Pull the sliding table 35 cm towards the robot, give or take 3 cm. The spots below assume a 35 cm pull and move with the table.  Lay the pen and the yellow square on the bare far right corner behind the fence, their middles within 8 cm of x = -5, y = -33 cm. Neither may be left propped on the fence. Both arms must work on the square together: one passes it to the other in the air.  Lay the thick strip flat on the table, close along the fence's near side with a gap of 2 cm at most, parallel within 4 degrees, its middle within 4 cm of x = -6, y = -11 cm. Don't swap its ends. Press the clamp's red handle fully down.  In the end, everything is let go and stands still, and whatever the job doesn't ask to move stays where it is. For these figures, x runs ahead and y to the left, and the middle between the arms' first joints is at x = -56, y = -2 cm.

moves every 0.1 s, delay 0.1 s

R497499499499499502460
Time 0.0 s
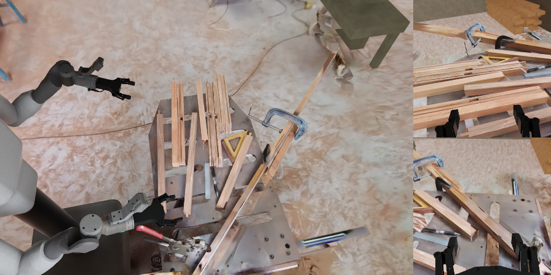C556 R477726335589529534536500407072e353749294 L422727463596527494494499400073e292745444

R494498498498498504460
R488494495496496508460
R483492493494494512467
R481487490493493512479
R479491487489493513492e531434401
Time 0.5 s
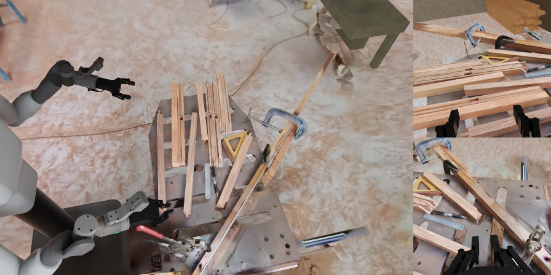C556 R471724334582542539543502410011e359744283 L422727463596527494494499400073e292745444

R473498486487491517500e529415400
R469502482485489520500e525404409
R467508476483489522500e519398421
R469511471483490521500e512399437
R473513470483490518500e505410455
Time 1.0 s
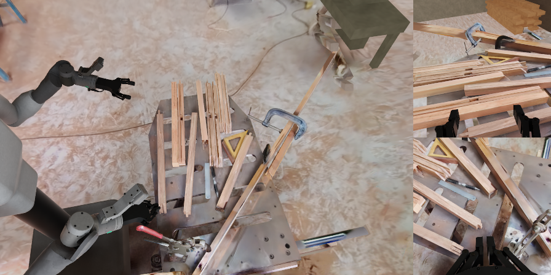C556 R459724334561565545558502419006e369717253 L422727463596527494494499400073e292745444

R485510474486492511500
R483514488490491510500
R485515488491492508500
R488520490494494506500
R491525493496496504500
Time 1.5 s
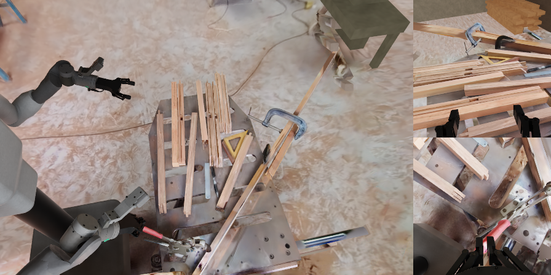C556 R448733325538584538571500430006e370687241 L422727463596527494494499400073e292745444

R492532497498499503500
R493537498e496498498
R495525497e497495498
R495522497
R497523500
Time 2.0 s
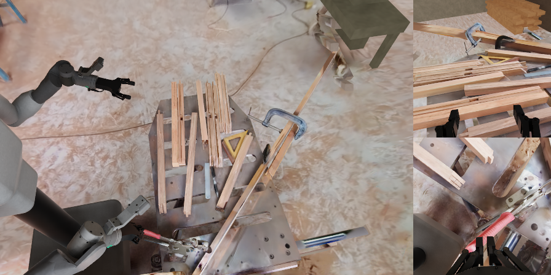C556 R445747324535586537572500431006e369686241 L422727463596527494494499400073e292745444

R494526499
R495521499
R496518499
R496516499
R497513499
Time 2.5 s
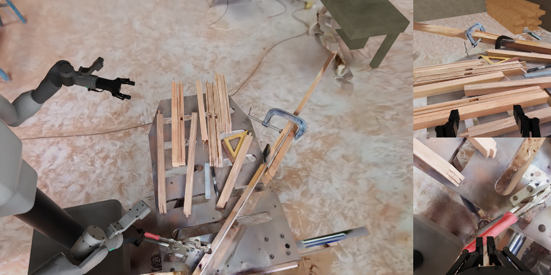C556 R444756324535586537572500431006e368687240 L422727463596527494494499400073e292745444

R498511499
R498509499
R498509500
R499509500
R499509500
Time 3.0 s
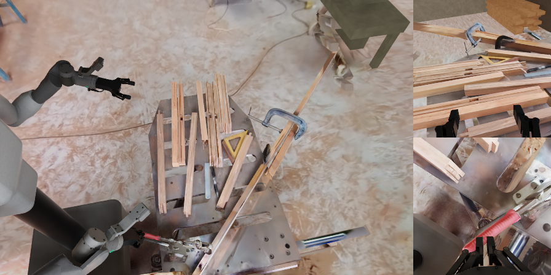C556 R443761324534586537572500431006e368688240 L422727463596527494494499400073e292745444

R499507499
R499504499
R498504499
R498504499
R498504499
R498504499
R498504499
R498504499
R498504499
R498494499498497502500
R499485499496494503500
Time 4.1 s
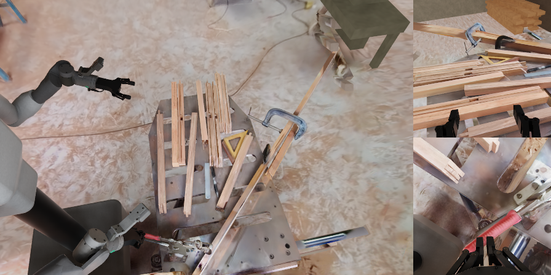C556 R443762324534587537573500432005e369689241 L422727463596527494494499400073e292745444

R514481508494491503500
R527482517493489503500
R532489522493489502495
R533497520493490502495
R527500516494492502500e534482531
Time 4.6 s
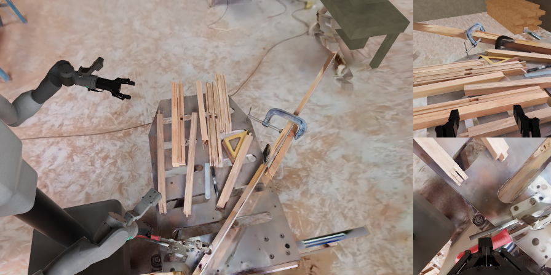C556 R451757329521593530584498446000e383688251 L422727463596527494494499400073e292745444

R527506512493491502500e531478533
R530512509490489502500
R521509507493493501500
R517515502494493501500
R517525498492491502500
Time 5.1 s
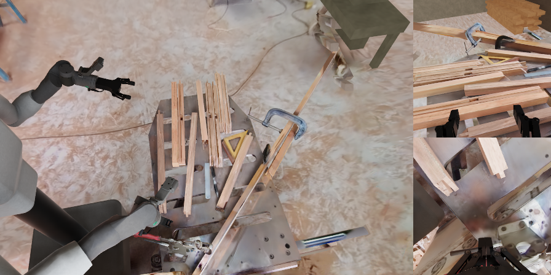C556 R463762335513597521592496461000e397681268 L422727463596527494494499400073e292745444

R514524498493492501500
R513525497493492501500
R513531494492492502500
R511531495493492502500
R509531495495494501500
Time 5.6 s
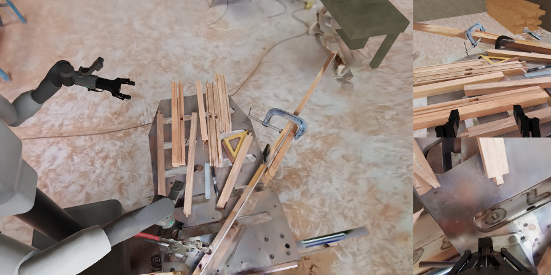C556 R470776333508599510597495477000e404683282 L422727463596527494494499400073e292745444

R507534495495495501500
R502524497497497501500
R500521499
R501523499
R498521501
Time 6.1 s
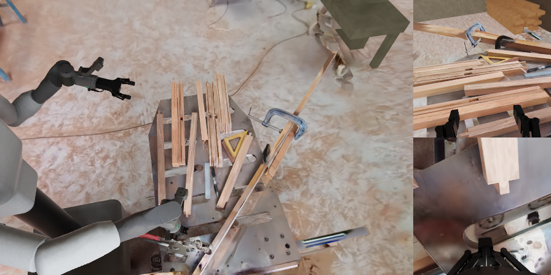C556 R472790331507600504598494484000e405690291 L422727463596527494494499400073e292745444

R498513501
R494506501
R488503500500500501500
R490501499
R493500499
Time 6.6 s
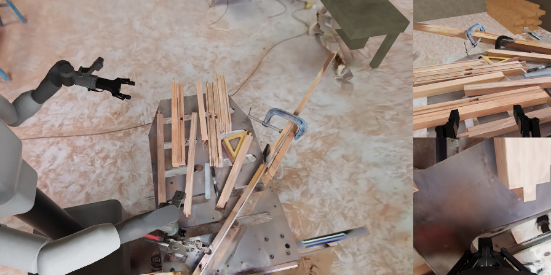C556 R470795331507600504599494484000e405693290 L422727463596527494494499400073e292745444

R490501499
R489502499
R486504499
R484504498501500503500
R482504498501500504500
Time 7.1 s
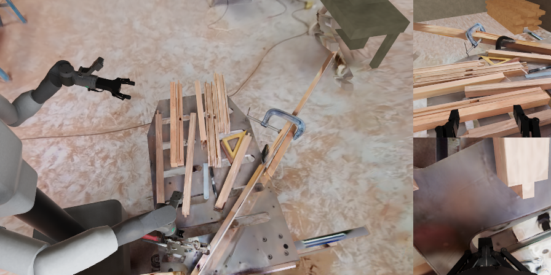C556 R468795330508600504598493484000e404692287 L422727463596527494494499400073e292745444

R479504497500500505500
R476504497500500505500
R475504496500500505500
R472504496501501506500
R471504496501501506500
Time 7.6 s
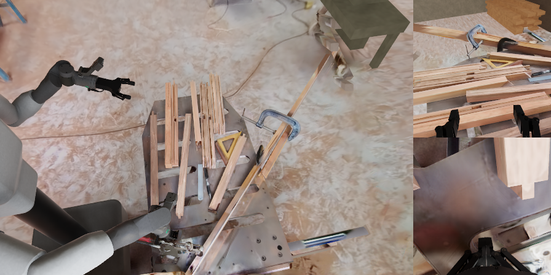C556 R461795329504600505599496484000e403691282 L422727463596527494494499400073e292745444

R469504495501500507500
R467504495500500507500
R465503494500500507500
R463503494501500508500e491504481
R461503494501500507500e489505479
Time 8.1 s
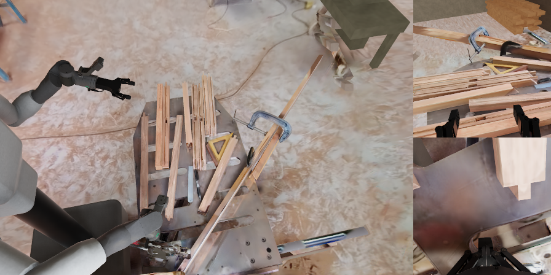C556 R450795327498600506599502484000e400690274 L422727463596527494494499400073e292745444

R459504494501501506500
R458504494500500505500
R457504494500500504500
R456504494500500504500
R456504493500500504500
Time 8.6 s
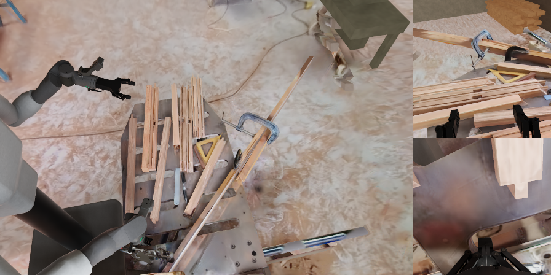C556 R435794323496600506599505484000e394690264 L422727463596527494494499400073e292745444

R455504493500500504500
R454504493500500504500
R453504493500501505500
R453504493500501505500
R452503493500500505500
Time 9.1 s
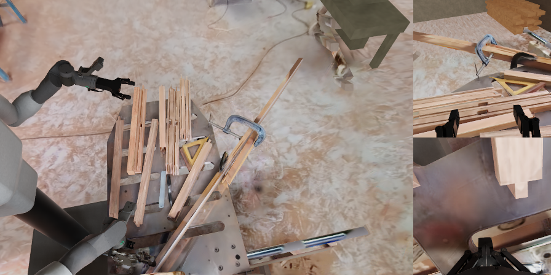C556 R420795320497600506599504484000e387691255 L422727463596527494494499400073e292745444

R452503493500500505500
R453503493500500505500
R453502493500500505500
R456502493500500505500
R459501494500500505500
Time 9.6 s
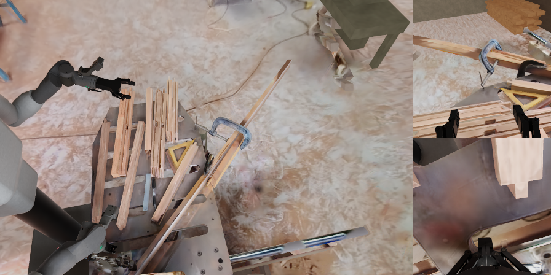C556 R403795317497600506599504484000e379691248 L422727463596527494494499400073e292745444

R463501495500500504500
R467501495500500503500e492494493
R478501498e497493497
R482500498
R486499498
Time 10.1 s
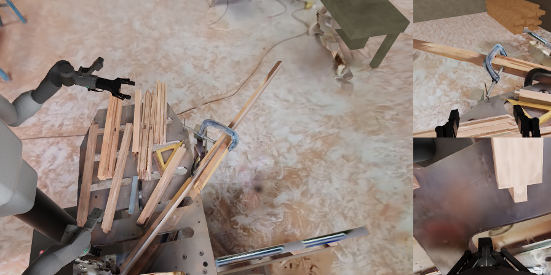C556 R390795314493600506598508484000e374689244 L422727463596527494494499400073e292745444

R490499498
R491499498
R492499498
R491500498
R492500499
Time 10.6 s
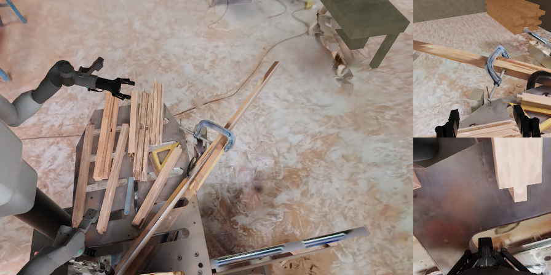C556 R386795314494600506599507484000e372689243 L422727463596527494494499400073e292745444

R490500499
R487500498e500494499
R485500498500501503500e500494499
R485501498500500504500
R486501498500500504500
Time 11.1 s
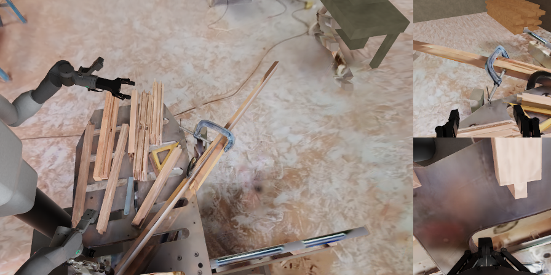C556 R386794313496600507599505484000e372687242 L422727463596527494494499400073e292745444

R487501499500500504500
R488501499499500504500
R489501499499500503500
R490501499500500503500
R491501499
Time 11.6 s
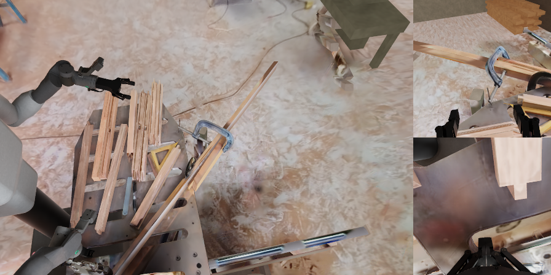C556 R385794313495600506599506484000e371687242 L422727463596527494494499400073e292745444

R491501499
R491501499
R491501499
R493497500
R494492500
R499482502
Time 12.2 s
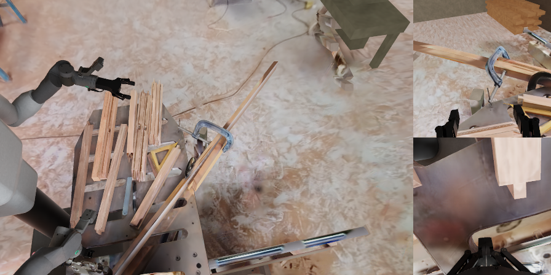C556 R385794313495600507599506484000e371687242 L422727463596527494494499400073e292745444

R503475505
R509466511503501498500
R519460515504501493500
R523461520505501493500
R526464525505500493500
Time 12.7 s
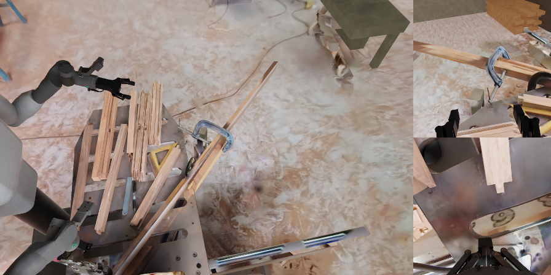C556 R388779317496599510598505483000e370683241 L422727463596527494494499400073e292745444

R527477527503501495540
R527489529502502496540
R525495524501502497540
R523498524501502499531
R525500526500502499518
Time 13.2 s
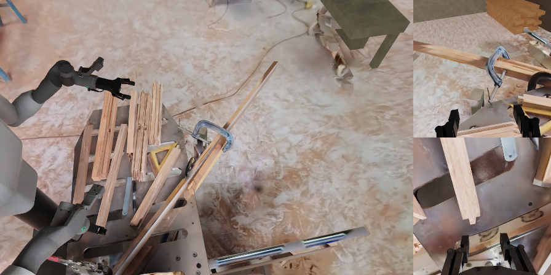C556 R400771330502599514598501480047e380682248 L422727463596527494494499400073e292745444

R526502527500502499507
R526502528501502499500
R525502529501503499500e525493529
R524502528501503499500e524489531
R528501526500502498500
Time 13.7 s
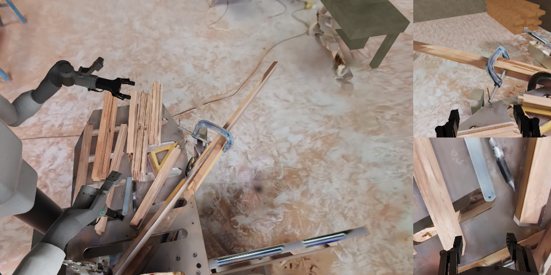C556 R411773345503599515597501475059e392681261 L422727463596527494494499400073e292745444

R527501527500503499500
R525501528
R524501528501502500500e516490533
R524502529501503500500e515487535
R527501526500503498500
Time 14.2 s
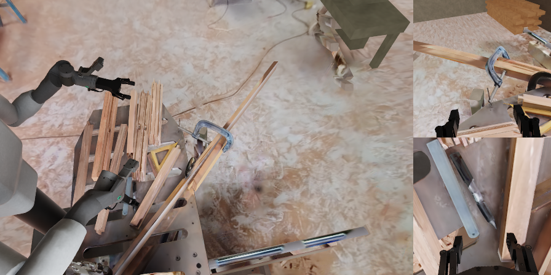C556 R423774359504599516596501471059e401679276 L422727463596527494494499400073e292745444

R525501527500503499500
R524502528500503500500e509493536
R524502529501503500500e508490538
R526500525
R522500521500502499500
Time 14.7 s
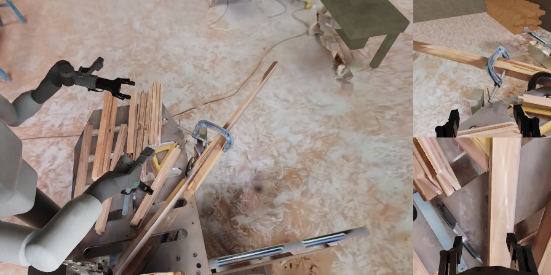C556 R436775372505599516594501466059e406676294 L422727463596527494494499400073e292745444

R517501519500503499500
R512502515e501494524
R509500513e500490522
R509498506
R507499506
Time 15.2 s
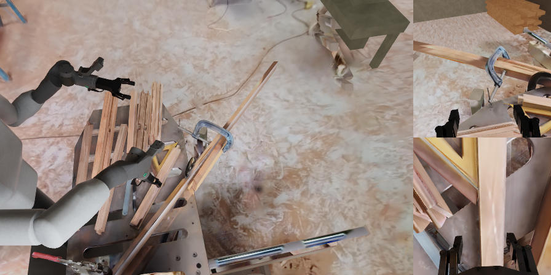C556 R442776380506599516593500463059e407675306 L422727463596527494494499400073e292745444

R506500507501501500500
R506500507e499494513
R505500506e498492514
R507499505499501499500
R507499506
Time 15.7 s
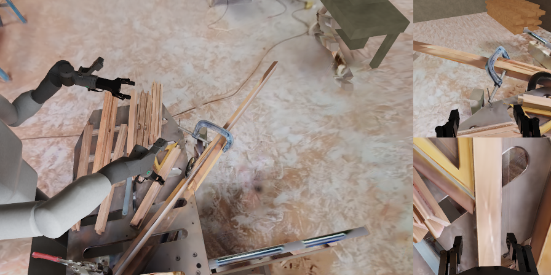C556 R445776383506599516593501462059e406673311 L422727463596527494494499400073e292745444

R504500505
R502500502
hold
hold
hold
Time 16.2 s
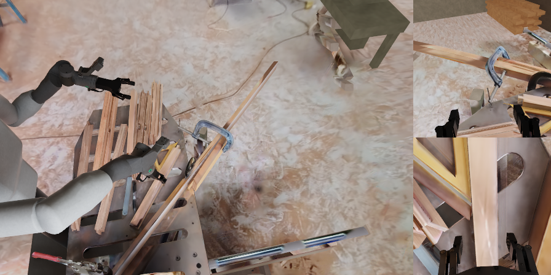C556 R447776385506599516592500461059e406674313 L422727463596527494494499400073e292745444

R500505500
R501511500
R501515501
R501514501
R500512501
R501510500
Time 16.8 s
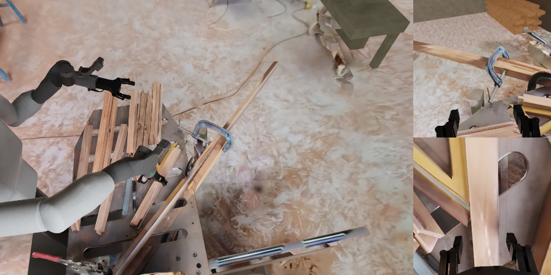C556 R447782385506599516592500461059e406677314 L422727463596527494494499400073e292745444

R501508500
R501506501
R500506501
R500507501
R501507501
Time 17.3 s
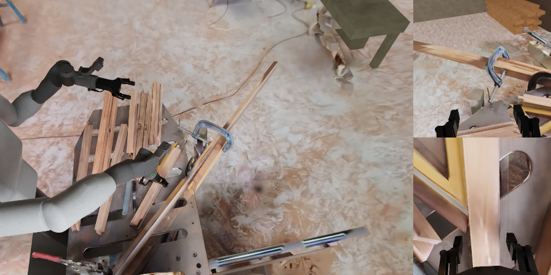C556 R447785385506599516592500461059e406679316 L422727463596527494494499400073e292745444

R500504501500500500460
R500501500500500500460
R501500500501500499460
R501500500501500499463
R500500500500500500463
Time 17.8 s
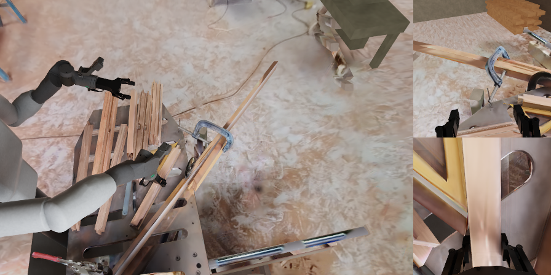C556 R447787385507599516592500461038e406680316 L422727463596527494494499400073e292745444

R500500500500500500463
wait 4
R500496499
R500492498
R499488491500502500490
R499486485500504500490
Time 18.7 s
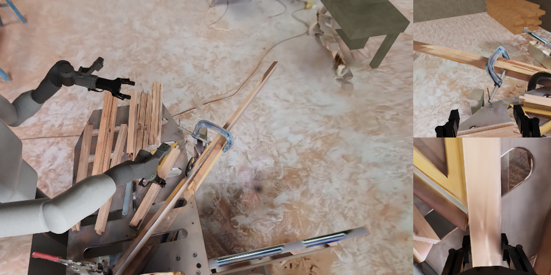C556 R447786383507599516592500461038e406679313 L422727463596527494494499400073e292745444

R496491476501506500490
R494495471501508500490
R492498469500508500490
R492498471501508500490
R495502480501506500490
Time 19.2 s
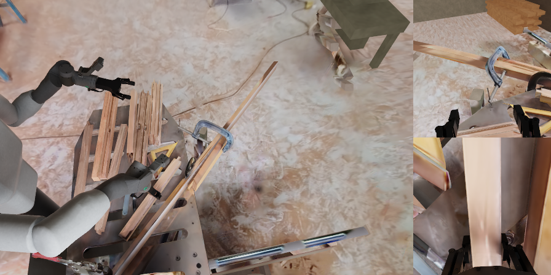C556 R444784369509599514586500450038e407676300 L422727463596527494494499400073e292745444

R499506488501503500490
R499507496
R500507498e500499503
R501502501e501497505
R502499501
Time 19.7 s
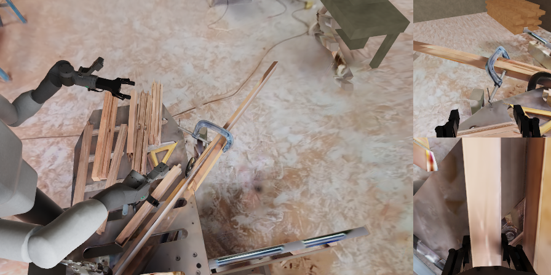C556 R443787364509598515584501446038e406677295 L422727463596527494494499400073e292745444

R501499501500500500514
R500499501500500500512
R500499501500500500510
R500500501
R499491501
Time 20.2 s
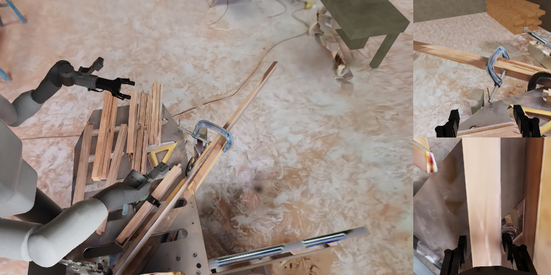C556 R443787364509598515584500446048e406676295 L422727463596527494494499400073e292745444

R499482501
R500478502
R499479503
R491485506500500499471
R485491510500500499471
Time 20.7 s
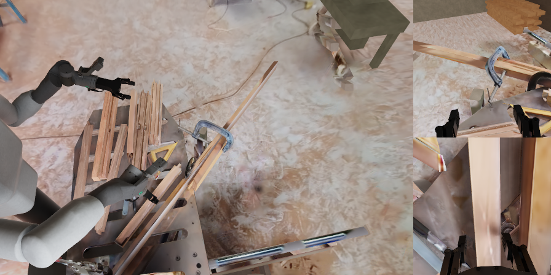C556 R442779365509599514584500446043e406672294 L422727463596527494494499400073e292745444

R481497513501500500482
R481500514
R484505511e501498509
R488508509e501500510
R494512503
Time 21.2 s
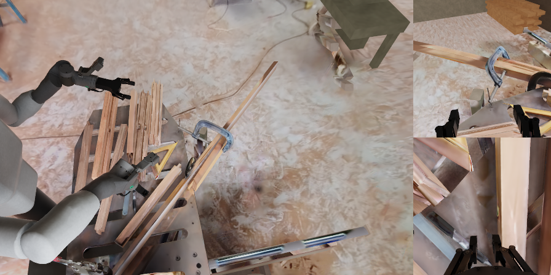C556 R434779370510598515584500445021e406670296 L422727463596527494494499400073e292745444

R496516501
R499516499
R500514499
R507508495
R512504491
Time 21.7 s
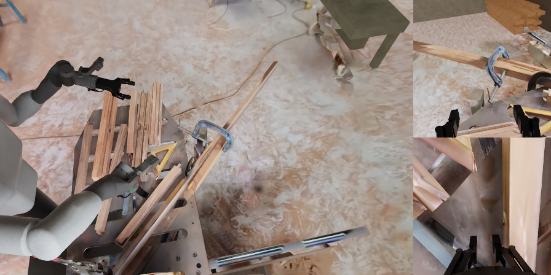C556 R434785371510598515584500446021e407673298 L422727463596527494494499400073e292745444

R510501493
R508501493
R509501492
R511501491
R507501494
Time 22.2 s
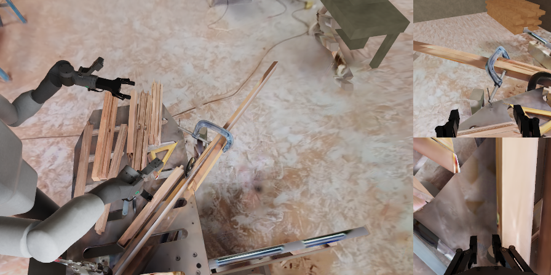C556 R438786368510598515584500446020e406674297 L422727463596527494494499400073e292745444

R505501495
R506501495
R507501494
R507501493
R507501493
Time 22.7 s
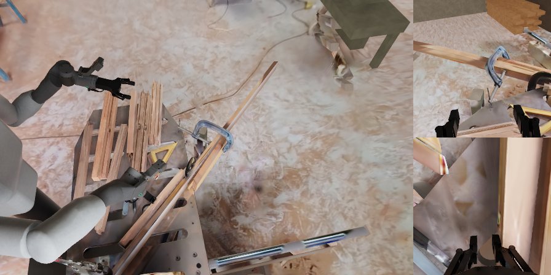C556 R441786366510598515584500446020e406674296 L422727463596527494494499400073e292745444

R505501495
R502501497
R500501498
R500501498
R500501498
R500501498
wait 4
R499494500
R497488502
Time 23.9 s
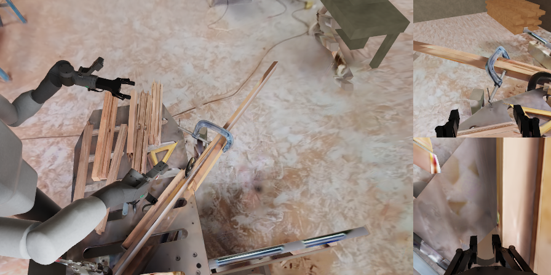C556 R442786364510598515584500446020e406673296 L422727463596527494494499400073e292745444

R494480506500497500500
R490475509499495500500
R488482508498490501510
R487492508498484501510
R485498507497483501506
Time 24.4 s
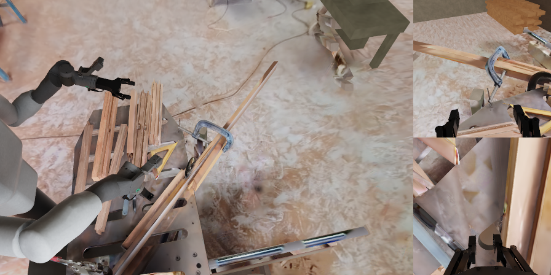C556 R438778366508599512590499456026e406668296 L422727463596527494494499400073e292745444

R484499505496483501500
R485498505496483501500
R485498505496483501500
R485498506496483501500
R486498506497484501500
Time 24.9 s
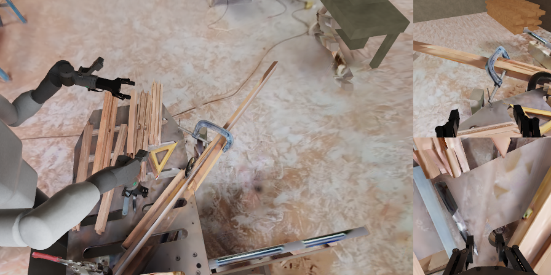C556 R431778367503600507599498486029e405665302 L422727463596527494494499400073e292745444

R491499504498490501500
R493499503498492501500e500501503
R493499503498491500500e501503502
R490499506499491501500
R490499505499492502500
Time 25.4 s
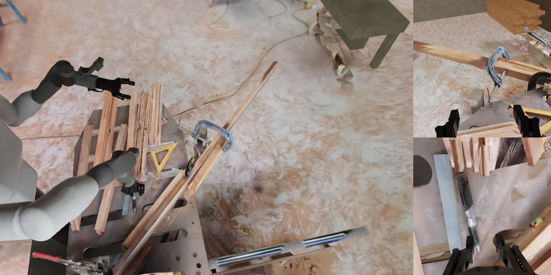C556 R427778368502600502600498505029e405663306 L422727463596527494494499400073e292745444

R492499504499492501500
R493499503498492500500
R494499502499495501500e501503501
R497499502e501505497
R497500502
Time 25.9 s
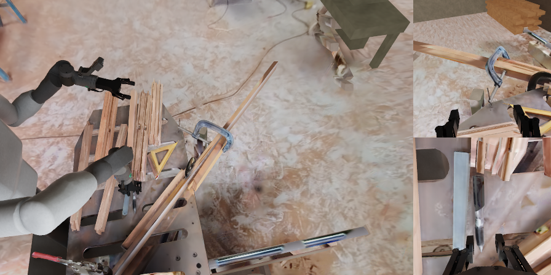C556 R424778369501600500599499517029e405662308 L422727463596527494494499400073e292745444

R498499503
R498499502
R499499502
R499499502
hold
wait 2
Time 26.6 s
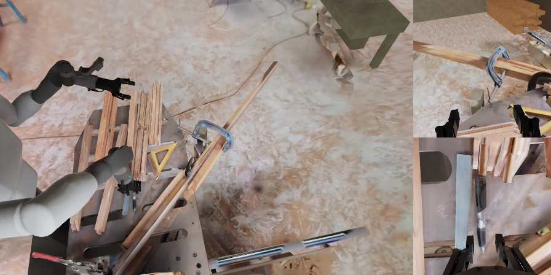C556 R424778369500600500599500517029e405663308 L422727463596527494494499400073e292745444

hold
R500503500
R500506499
R500513499
R501517498500501499500
R500516497e503518497
R498513497e503516496
R498511500
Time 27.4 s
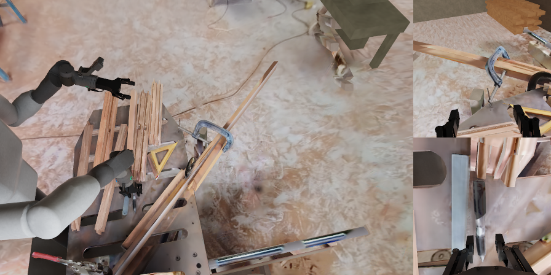C556 R424783369501600500599499516029e406668308 L422727463596527494494499400073e292745444

R500509499500501501500
R501508499
R500508499
R499508498
R500508498500501499500
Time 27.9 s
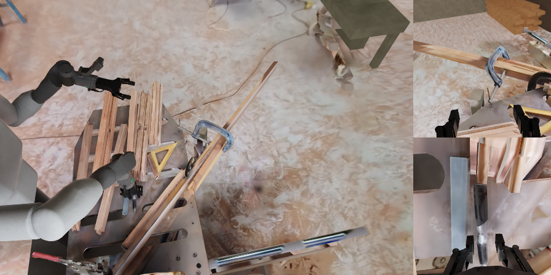C556 R424787369500600500599500515029e407671308 L422727463596527494494499400073e292745444

R500506499500501499471
R499503499500500501471
R500500499500500501484
R501501499499500500486
R500501499499500499486
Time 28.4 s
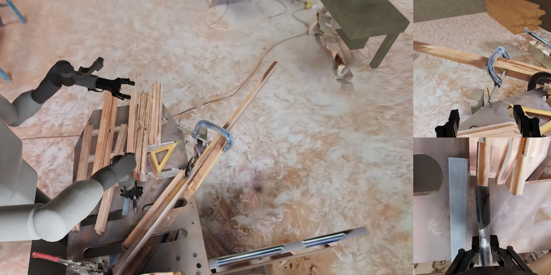C556 R424789369500600500599500514015e407673308 L422727463596527494494499400073e292745444

R500501499500500500486e501504496
hold
hold
hold
hold
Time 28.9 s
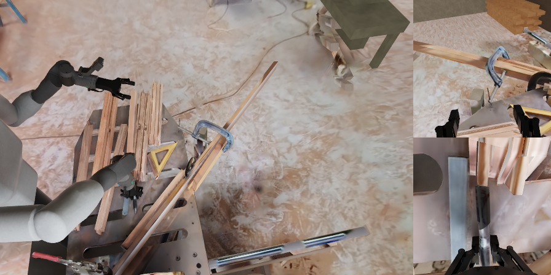C556 R424789369500600500599500514015e407673307 L422727463596527494494499400073e292745445

R501498495 L501502496501501502460
R502495490 L502504492502503503460
R502481492 L505508484505507507473
R501468496 L506513478507509510492
R505463494500502499490 L507514474508510511500
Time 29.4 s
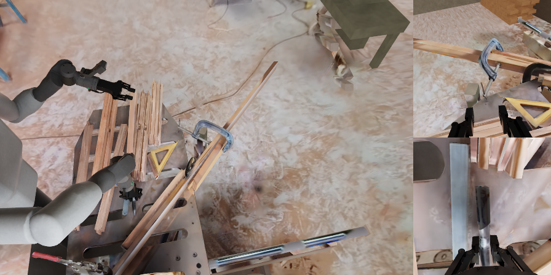C556 R424784365499600499599501514015e406670304 L423730459593534489487503401034e293743449

R507464489501505499490 L508516472508511512500
R505479492501503499490 L505508483505507507500
R508486486501505500490 L505507486504506506500e510485521
R510486476500509500490 L505512482505507509500e515481525
R512486475500509499490 L505510484506507508500
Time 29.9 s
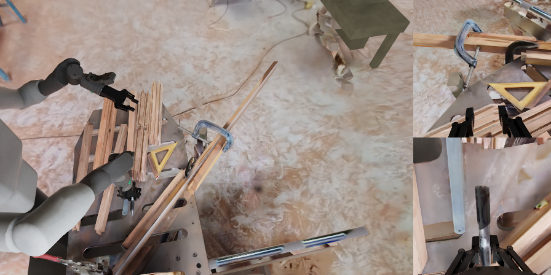C556 R427772359500600500600500506015e404662297 L426736448584551480472509405034e300736461

R511490475500507500490 L506509482505508508500
R513492470500508500490 L506512479506509510500
R512494474500506500490 L505509483505507507500
R511497474500504500490 L506509483506507507500
R513498470 L506513479507509510500e531477517
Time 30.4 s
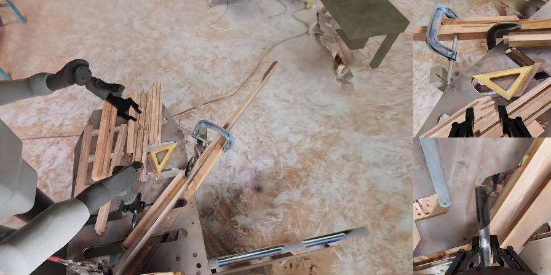C556 R432769346500600500600500493015e402660286 L429742438572565475457513411034e311728470

R510499476500502500490 L506508484505507507500e525478514
R511500477 L506508486506506508500
R513502472e494507479 L506513478507509511500
R511502477e495510480 L506507483505507506500
R507503481 L507508488507506507500
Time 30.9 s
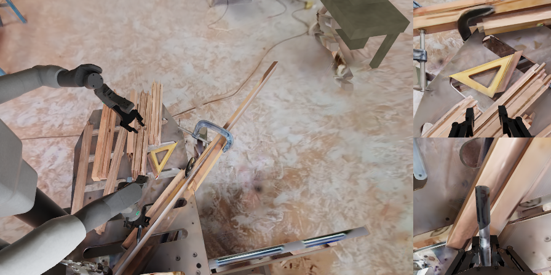C556 R438769332500600499600500491015e399660278 L431748428556578473443513419034e327716476

R511502475 L506514479507509511500e541457506
R514503468 L510513480510511511500
R514502470e492512479 L510513479510511511500
R513502472e492516478 L510514478508510511500
R510504476 L510514481508509511500
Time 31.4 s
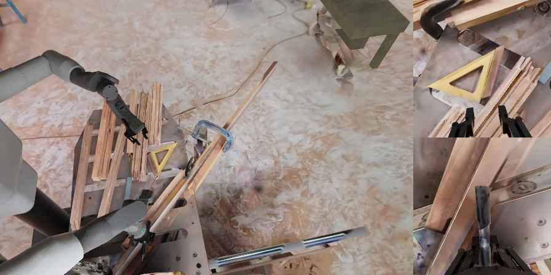C556 R444771318500600499600500492015e397663270 L434756416534591475427509432034e346700475

R510505477 L509514482508509510500
R509506477 L509514484507509509500
R507510480e496515489 L509514486507508509500e533473472
R506514483e497519490 L509514487507507509500e532473468
R502518492 L509512490507507507500
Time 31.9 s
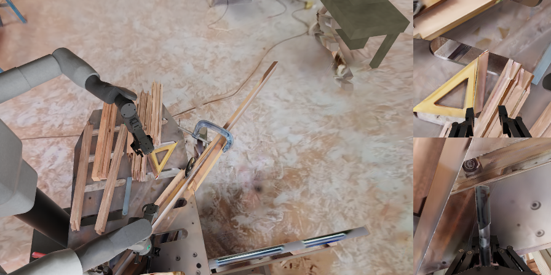C556 R449775307500600499600500491015e395668265 L438764406513598482416501446034e365688462

R501518497 L508512491506506507500
R501516500 L507511492505506507500
R500515501 L507510493504505506500
R500509501 L505505497503502503500
R500507501e499509498 L504505497503502502500
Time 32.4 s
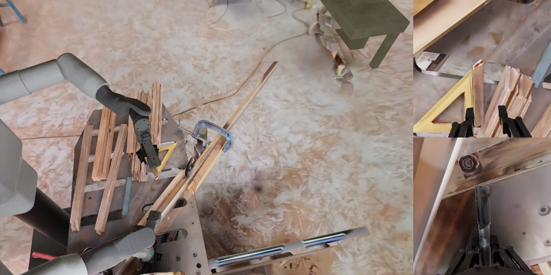C556 R449783305500600499600500491015e396674265 L441770401499599490411494455034e376682446

R502507502e499509498 L504505496503503503500e509492479
R499507500 L503505496502503503500e508491479
R500506500 L505504500503502502500
R501506501 L504504499503502502500
R501505501 L503504496502502502500
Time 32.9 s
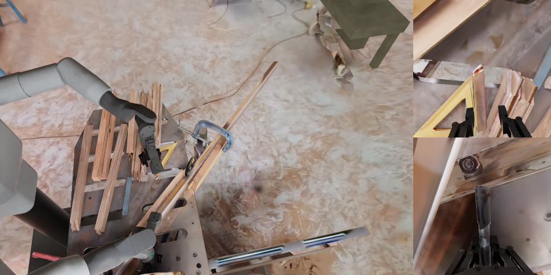C556 R449787306500600499600500491015e396677265 L442772399494600493409491459034e380680437

R501504501 L502504497502502502500
R501504501 L501505498502502502500
R501502502 L501503499
R501500502
hold
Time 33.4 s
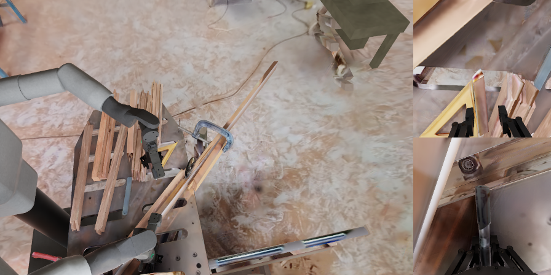C556 R449789306500600499600500491015e396678266 L443773397491599496408490461034e382681432

hold
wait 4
R501499500500500499516 L500503500
R500499500500500499516 L500507500
R499498499500500500513 L501512500
R501497499 L501515500
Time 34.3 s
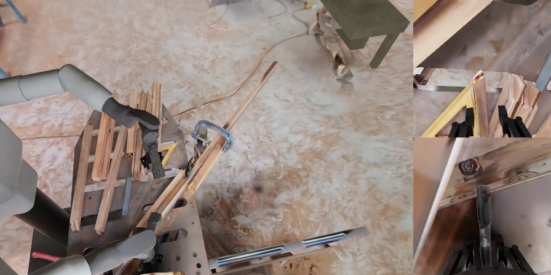C556 R449789306500600500600500491028e396678266 L443775398491599496408490461034e382683431

R501487499 L501516500
R500478499 L501515500
R502470504501502499515 L501512501
R503467510503503499515 L500510501
R504468512503503499509 L501508500
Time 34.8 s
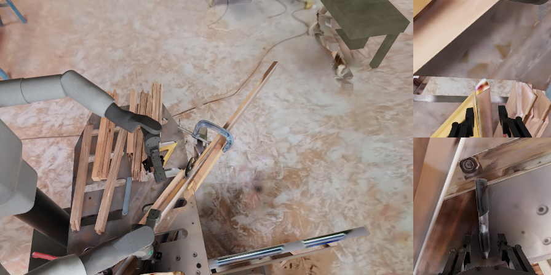C556 R449779307500600501599500489039e395674264 L443782398490599496408490461034e382687429

R505471514503504499500 L501506500
R504474515504504499500 L501505500
R504478513504503499500 L500504501
R503483510503503499500 L500503500
R502487508502503500500 L500502500
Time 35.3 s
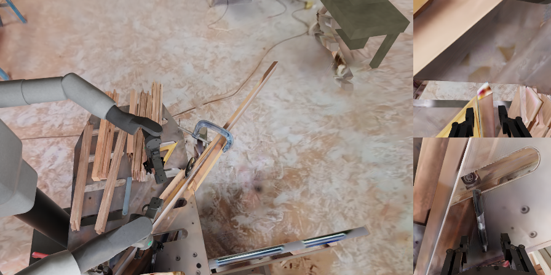C556 R452766314501600507599500483044e393670263 L444785398490599496408490461034e382689428

R501490506
R501492505 L501502500
R501492505501501499500e499502497 L501502500
R501493505e498503497
R500495504502502500500 L501501501
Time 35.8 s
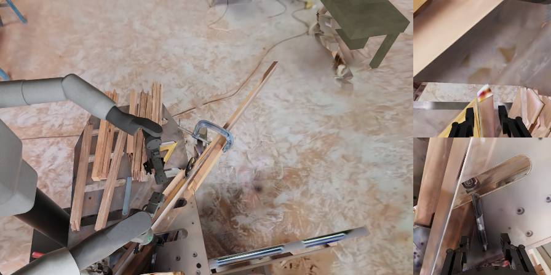C556 R452762317502600509598500481044e393669263 L444786397490599496408490461034e382690428

R500495503 L501502501
R500494503
R500496502
R500498502 L500500500500500500466
L500500500500500500466
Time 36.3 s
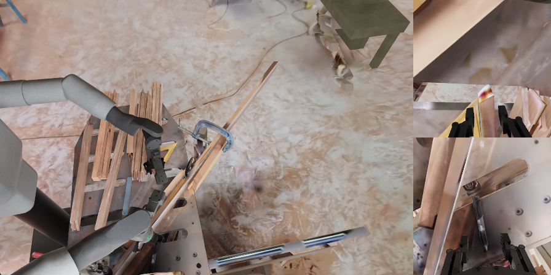C556 R453759318502599510598500479044e393669263 L444786398490599496408490461027e382690428

L500500500500500500480
L500500500500500500481
L500500500500500500481
L500500500500500500481
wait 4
L502495499500499498490
L503489499501499496490
R502495502502502499500 L505475498502500491490
R505491504503504499500 L507466496503501488490
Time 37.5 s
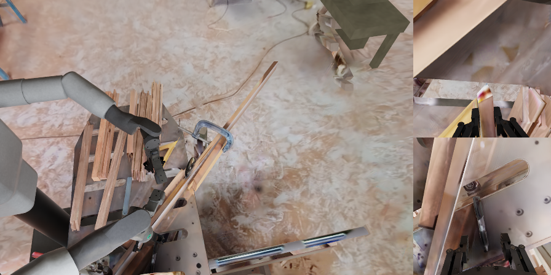C556 R453759318502599510598500479044e393669263 L445784398496600498409495460019e382688430

R505493502502503499500 L505473495502501492490
R510483506505506497500 L505476494503503492490
R515472511509511496500 L507473496506505489490
R519467512510512496500 L507478494507508491490
R518470512510511496500 L506487494507510495490
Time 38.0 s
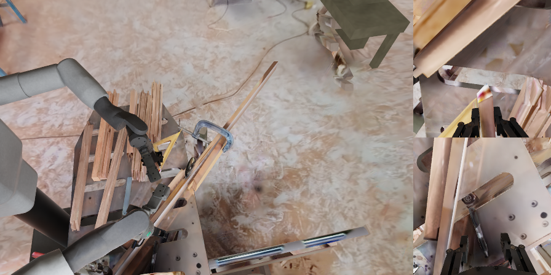C556 R457750323508598520594499466044e392669261 L448770396514599507407515466019e380680437

R514477508507509496500 L504493496506508497490
R512480510506510497500 L505494497507508497490
R512478517507511497500 L506495496509511496490
R510483513506508497500 L504496496507508497490
R508485517505509496500e501499502 L504496496508508498490e502489485
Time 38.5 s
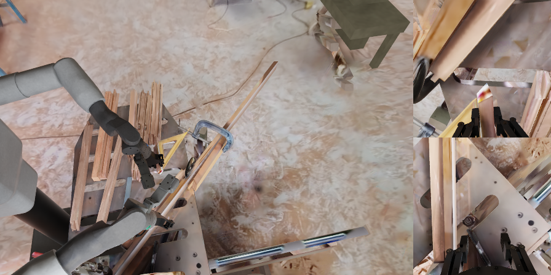C556 R465737330520593530586498449044e391670260 L451767394522596517404525484019e381675432

R510484522505512496500e504502505 L506495496510511497490e502488483
R507487517502507496500 L505495497507509497490
R505490522502508497500 L504496498507508497490
R507490529503512496500 L506495496510511496490
R504494522502506497500 L504497495507508498490
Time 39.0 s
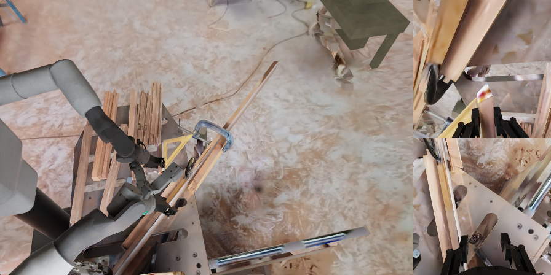C556 R470729341533589531574496433044e393672262 L454765393531591526405531505019e382671425

R502497521501506498500e506492511 L504496497507508498490
R505495527501511497500e509485517 L507494497510512496490
R506492530500511495500 L507494494512514496490
R505493529500511495500 L507495495512513496490e501501491
R505495528500510496500 L507494495511513496490e501504495
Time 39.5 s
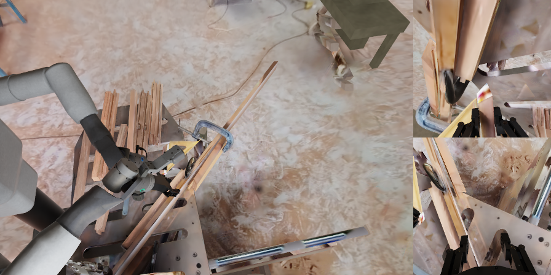C556 R472726355543586527561494421044e398669271 L458763390543584534411534530019e382668418

R504496528500509496500 L503498492510513497490
R504497525501509496500 L505497493511514496490
R502499524501509497500 L507495494512514496490
R500503522500509497500 L507494495512513496490e501505498
R498505521500509497500 L507494494511513496490e501508502
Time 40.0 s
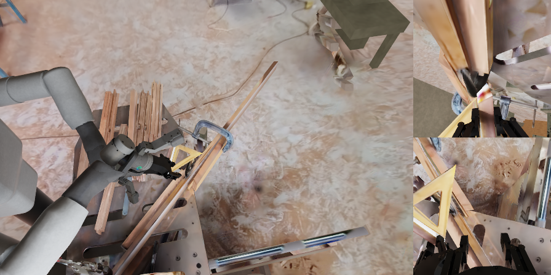C556 R473723369553582520545492411044e403667283 L462760387558572538425530558019e383668414

R496508518500508498500 L503500494509512498490
R496509516500507498500e506514517 L505497494511513496490
R496510514501506498500e505516515 L506494495512513496490
R494510514502505499500 L505496495511512497490
R497506507500503499500 L502499497506507498490
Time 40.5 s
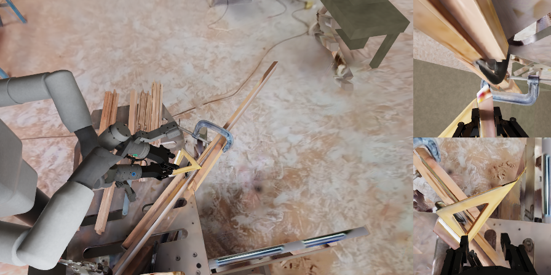C556 R472726377559579513532491406044e405670292 L465757384572559536443521580019e383670413

R497505507500503499500 L501500498506507498490
R498505506500504499500 L504497496508510497490e501507507
R497506506 L503499497507508498490e501509509
R498506504500503500500 L502501498505506499490
R499506504500504499500 L503498496506508498490
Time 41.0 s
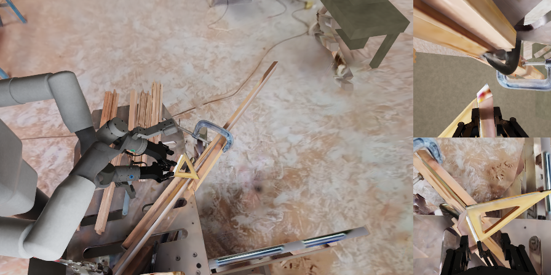C556 R470728381561578510528491404044e406672297 L467756382580551531457512590019e383672415

R499506504 L503497497507508498490
R499505503500502500500 L503497498505505498490e501509510
R500504503500503499500 L503497498504504498490e501513514
R499503502 L499503501
R500503499e501506500
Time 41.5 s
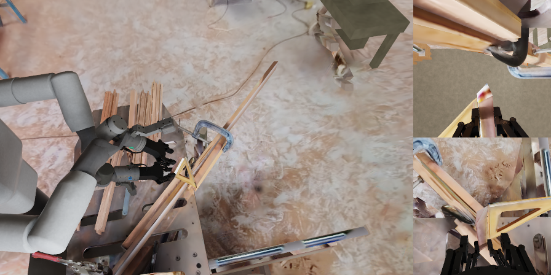C556 R469729384563577508524491403044e407673300 L469755381585546527468505594019e383675417

R501502498e500506499
R501502499
R501501498
R501501498
R501501499
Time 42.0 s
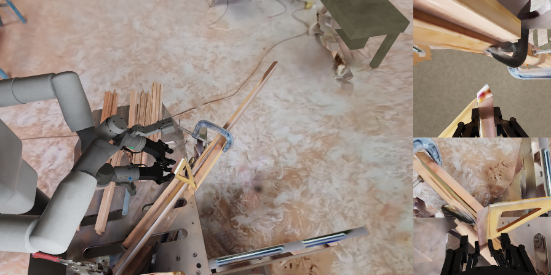C556 R469730384563577508523490403044e407674301 L469755381585546527468505594019e384675418

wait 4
R501504500500500500496
R501509500
R502518501
R503521502
R502517502
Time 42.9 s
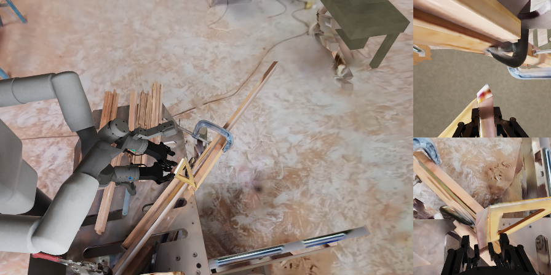C556 R470733384563577508523491403041e407676301 L469755381585546527467505594019e384675418

R504512501
R505511501
R505510501
R504509502
R504507501
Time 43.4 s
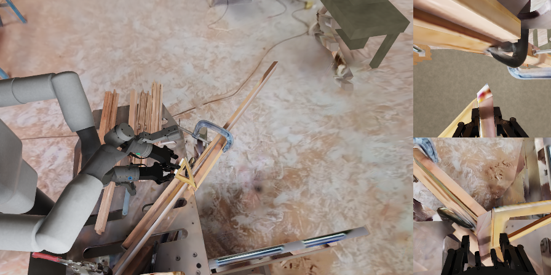C556 R473740384563577507523491403041e407679302 L469755381585546527467505594019e384675418

R501505501e500508501
R502505500e500508501
R503506501
R504506501
R502504501500500501460
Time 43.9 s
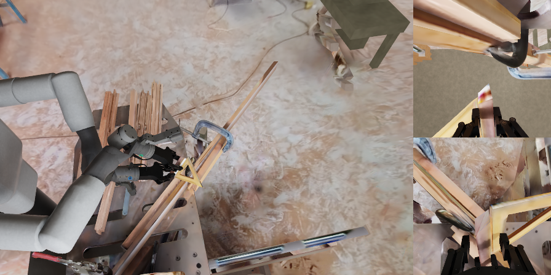C556 R475742384563577507523491403041e407681303 L469755381585546527467505594019e384675418

R500502501500500501460
R498501502500499500474
R499501500500500500482
R499501500500500500482
R499501500500500500482
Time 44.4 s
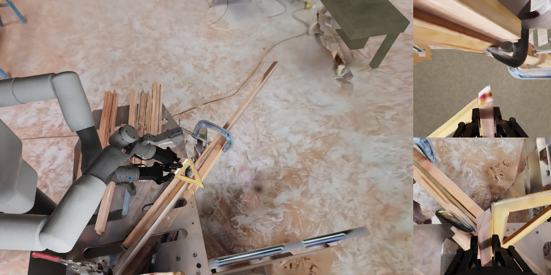C556 R475743385563577507523491403019e407682304 L469755381585546527468505594018e384675418

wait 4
L500500501500500500522
L500500501500500500522
L500500501500500500518
R501498500
R501498500
R501498500
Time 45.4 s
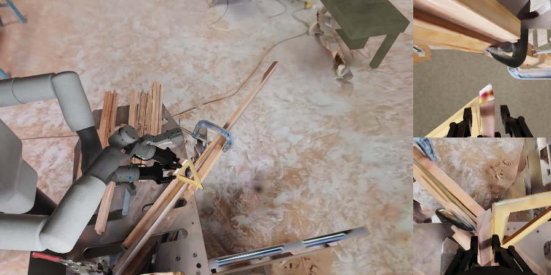C556 R474744385563577507523491403019e407682304 L469755381585546527467505594039e383675418

hold
L493496497
L486492495
L481490496500502500500
L480489499500503500500e498493517
R500501497499498501490 L482491507500504501500e497494525
R499502494499497502490 L482495510499504502500
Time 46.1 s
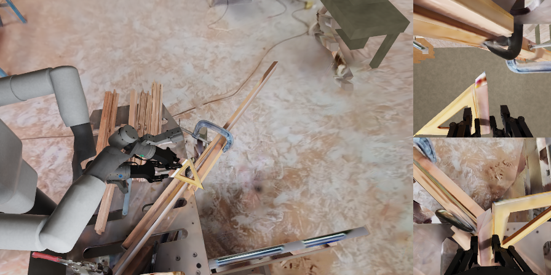C556 R475743384563578507524490403019e407681303 L461751381586545525470504595039e383671422

R497505486497494504490 L485494510500505500500
R495507481494491506490 L487494510500505500500
R495509474493489507490 L487495511500504501500
R495510471492488508490e497501477 L489495510500504500500
R495511468491487509490e497502479 L490496508500504500500
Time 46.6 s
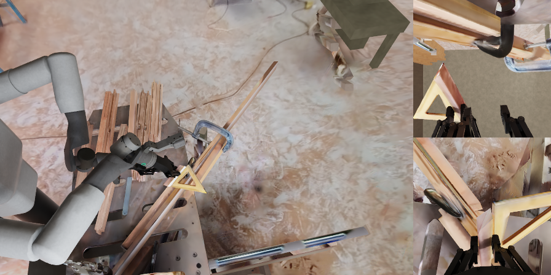C556 R472747375553584509540484410019e407680296 L454748386587546517478505598039e380666432

R493512471493487509490 L490497508
R495511469493488508490 L492497507500502500500e495499514
R494511468492487509490 L493497506500503500500e495500514
R495510468491487509490 L494499505
R495510468491488508490 L495498503500502500500
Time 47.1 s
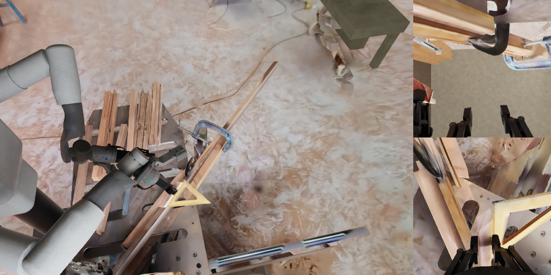C556 R469752360536593507565480426019e405678287 L450746389588546513483505598039e377663438

R494511470492488509490e498469498 L497499502
R495511467491487509490
R498508464490487507490
R495509464490487508490e497473508
R493510467491487509490e498472514
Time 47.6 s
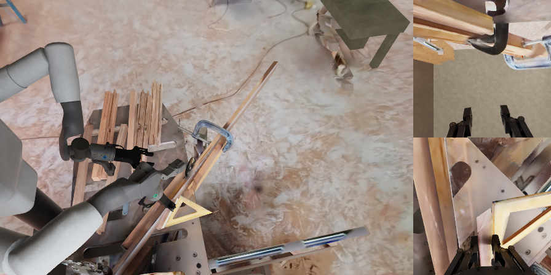C556 R465758345520598500583483447018e404668287 L449746390588546511485505599039e376663440

R496508466490486508490
R496509466490487508490
R495510467490487508490
R495511468491487508490
R495511468491487508490e502508501
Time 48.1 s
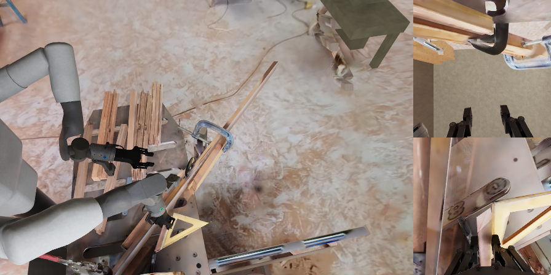C556 R462763329506599487596491473018e403660293 L449746390588546511485505599039e376663440

R496514472491489507490e504515500
R493520481493492507490
R495524486492494506490
R496526489492496504490
R497518494495498502490e504523500
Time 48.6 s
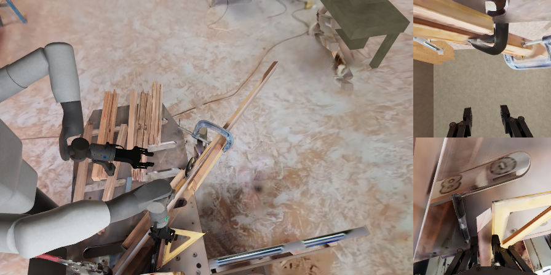C556 R460771317498596473599499490018e405665297 L449746390588546511485505599039e376663440

R498516497496500501490e503524497
R497518502498501502490
R496518501497500502490
R498514500497500501490
R499511498
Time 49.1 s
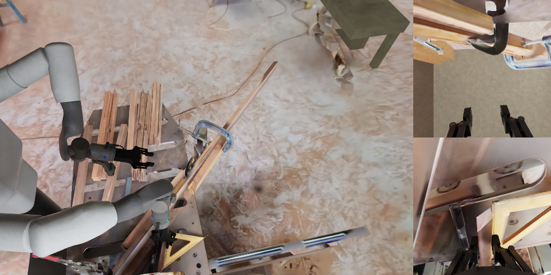C556 R460779317497594466600500491018e407674300 L449746390588546511485505599039e376663440

R498507499e500511498
R498507499498500500490e500511498
R496509501499500501490
R497509500498500502490
R497510500
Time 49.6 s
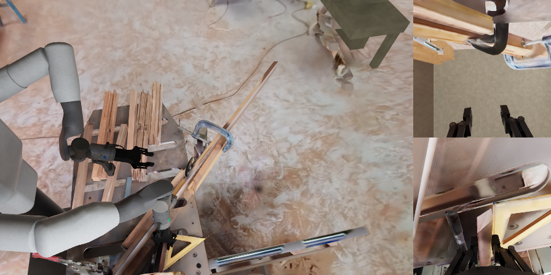C556 R460782316498593463600499490018e407678301 L449746390588546511485505599039e376663440

R497509500
R496505499
R497503499
R497503499
R497503499
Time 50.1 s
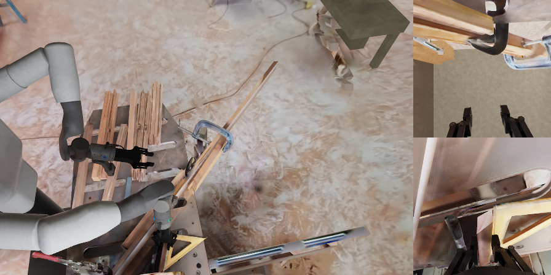C556 R460784316497593463600499490018e407680303 L449746390588546511485505599039e376663440

R497503499
R497502499
R498502500
R498501500
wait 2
R499500500499500500515
R499500500499500500515
R501500501500500499512
R503499500
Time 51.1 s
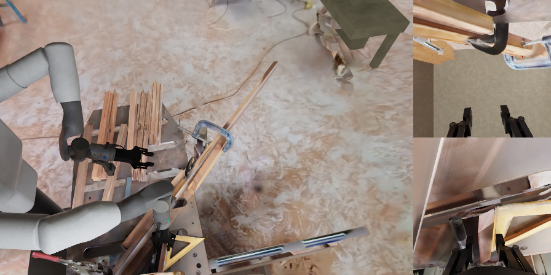C556 R459785316496592462600500491030e407680303 L449746390588546511485505599039e376663440

R502499500
hold
hold
R501492501
R501484502
R499472504502500500500
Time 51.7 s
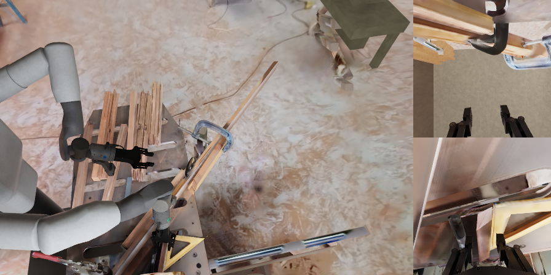C556 R459784316497592462600500491032e407680302 L449746390588546511485505599039e376663440

R497464504503500500500
R495459505509500499500
R492458507515500498500
R492459505516500498500
R491462506516500498500
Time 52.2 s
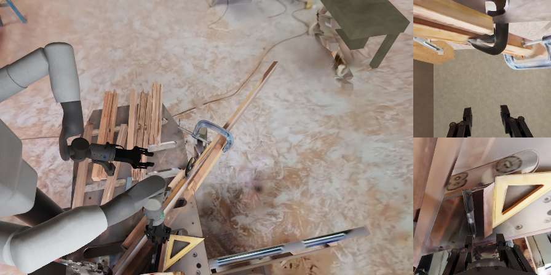C556 R456765319497597477600500490032e404666289 L449746390588546511485505599039e376663440

R494473505511500498500
R496482503507500499500
R497492503503499500500
R500497501
hold
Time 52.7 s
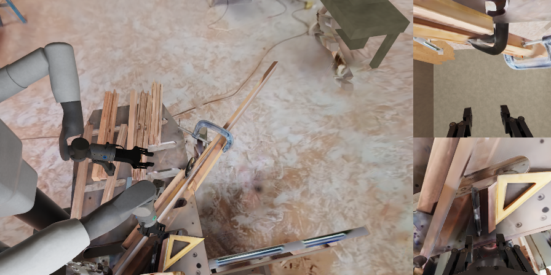C556 R454755320499600491600500490032e399660277 L449746390588546511485505599039e376663440

hold
hold
hold
hold
hold
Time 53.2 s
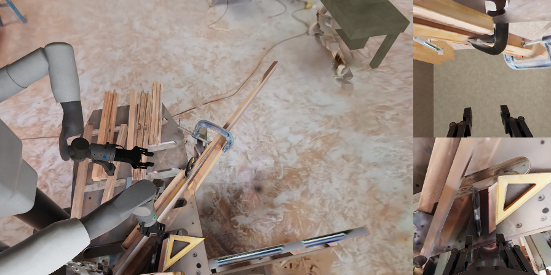C556 R454755321499600491600500491032e399660277 L449746390588546511485505599039e376663440

hold
hold
hold
hold
hold
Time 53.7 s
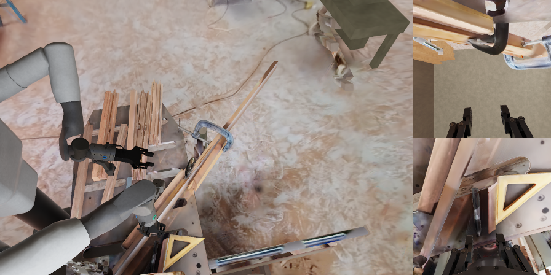C556 R454755321499600491600500491032e399660277 L449746390588546511485505599039e376663440

hold
hold
hold
hold
hold
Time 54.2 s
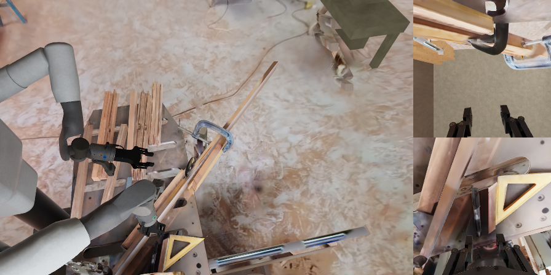C556 R454755321499600491600500491032e399660277 L449746390588546511485505599039e376663440

done
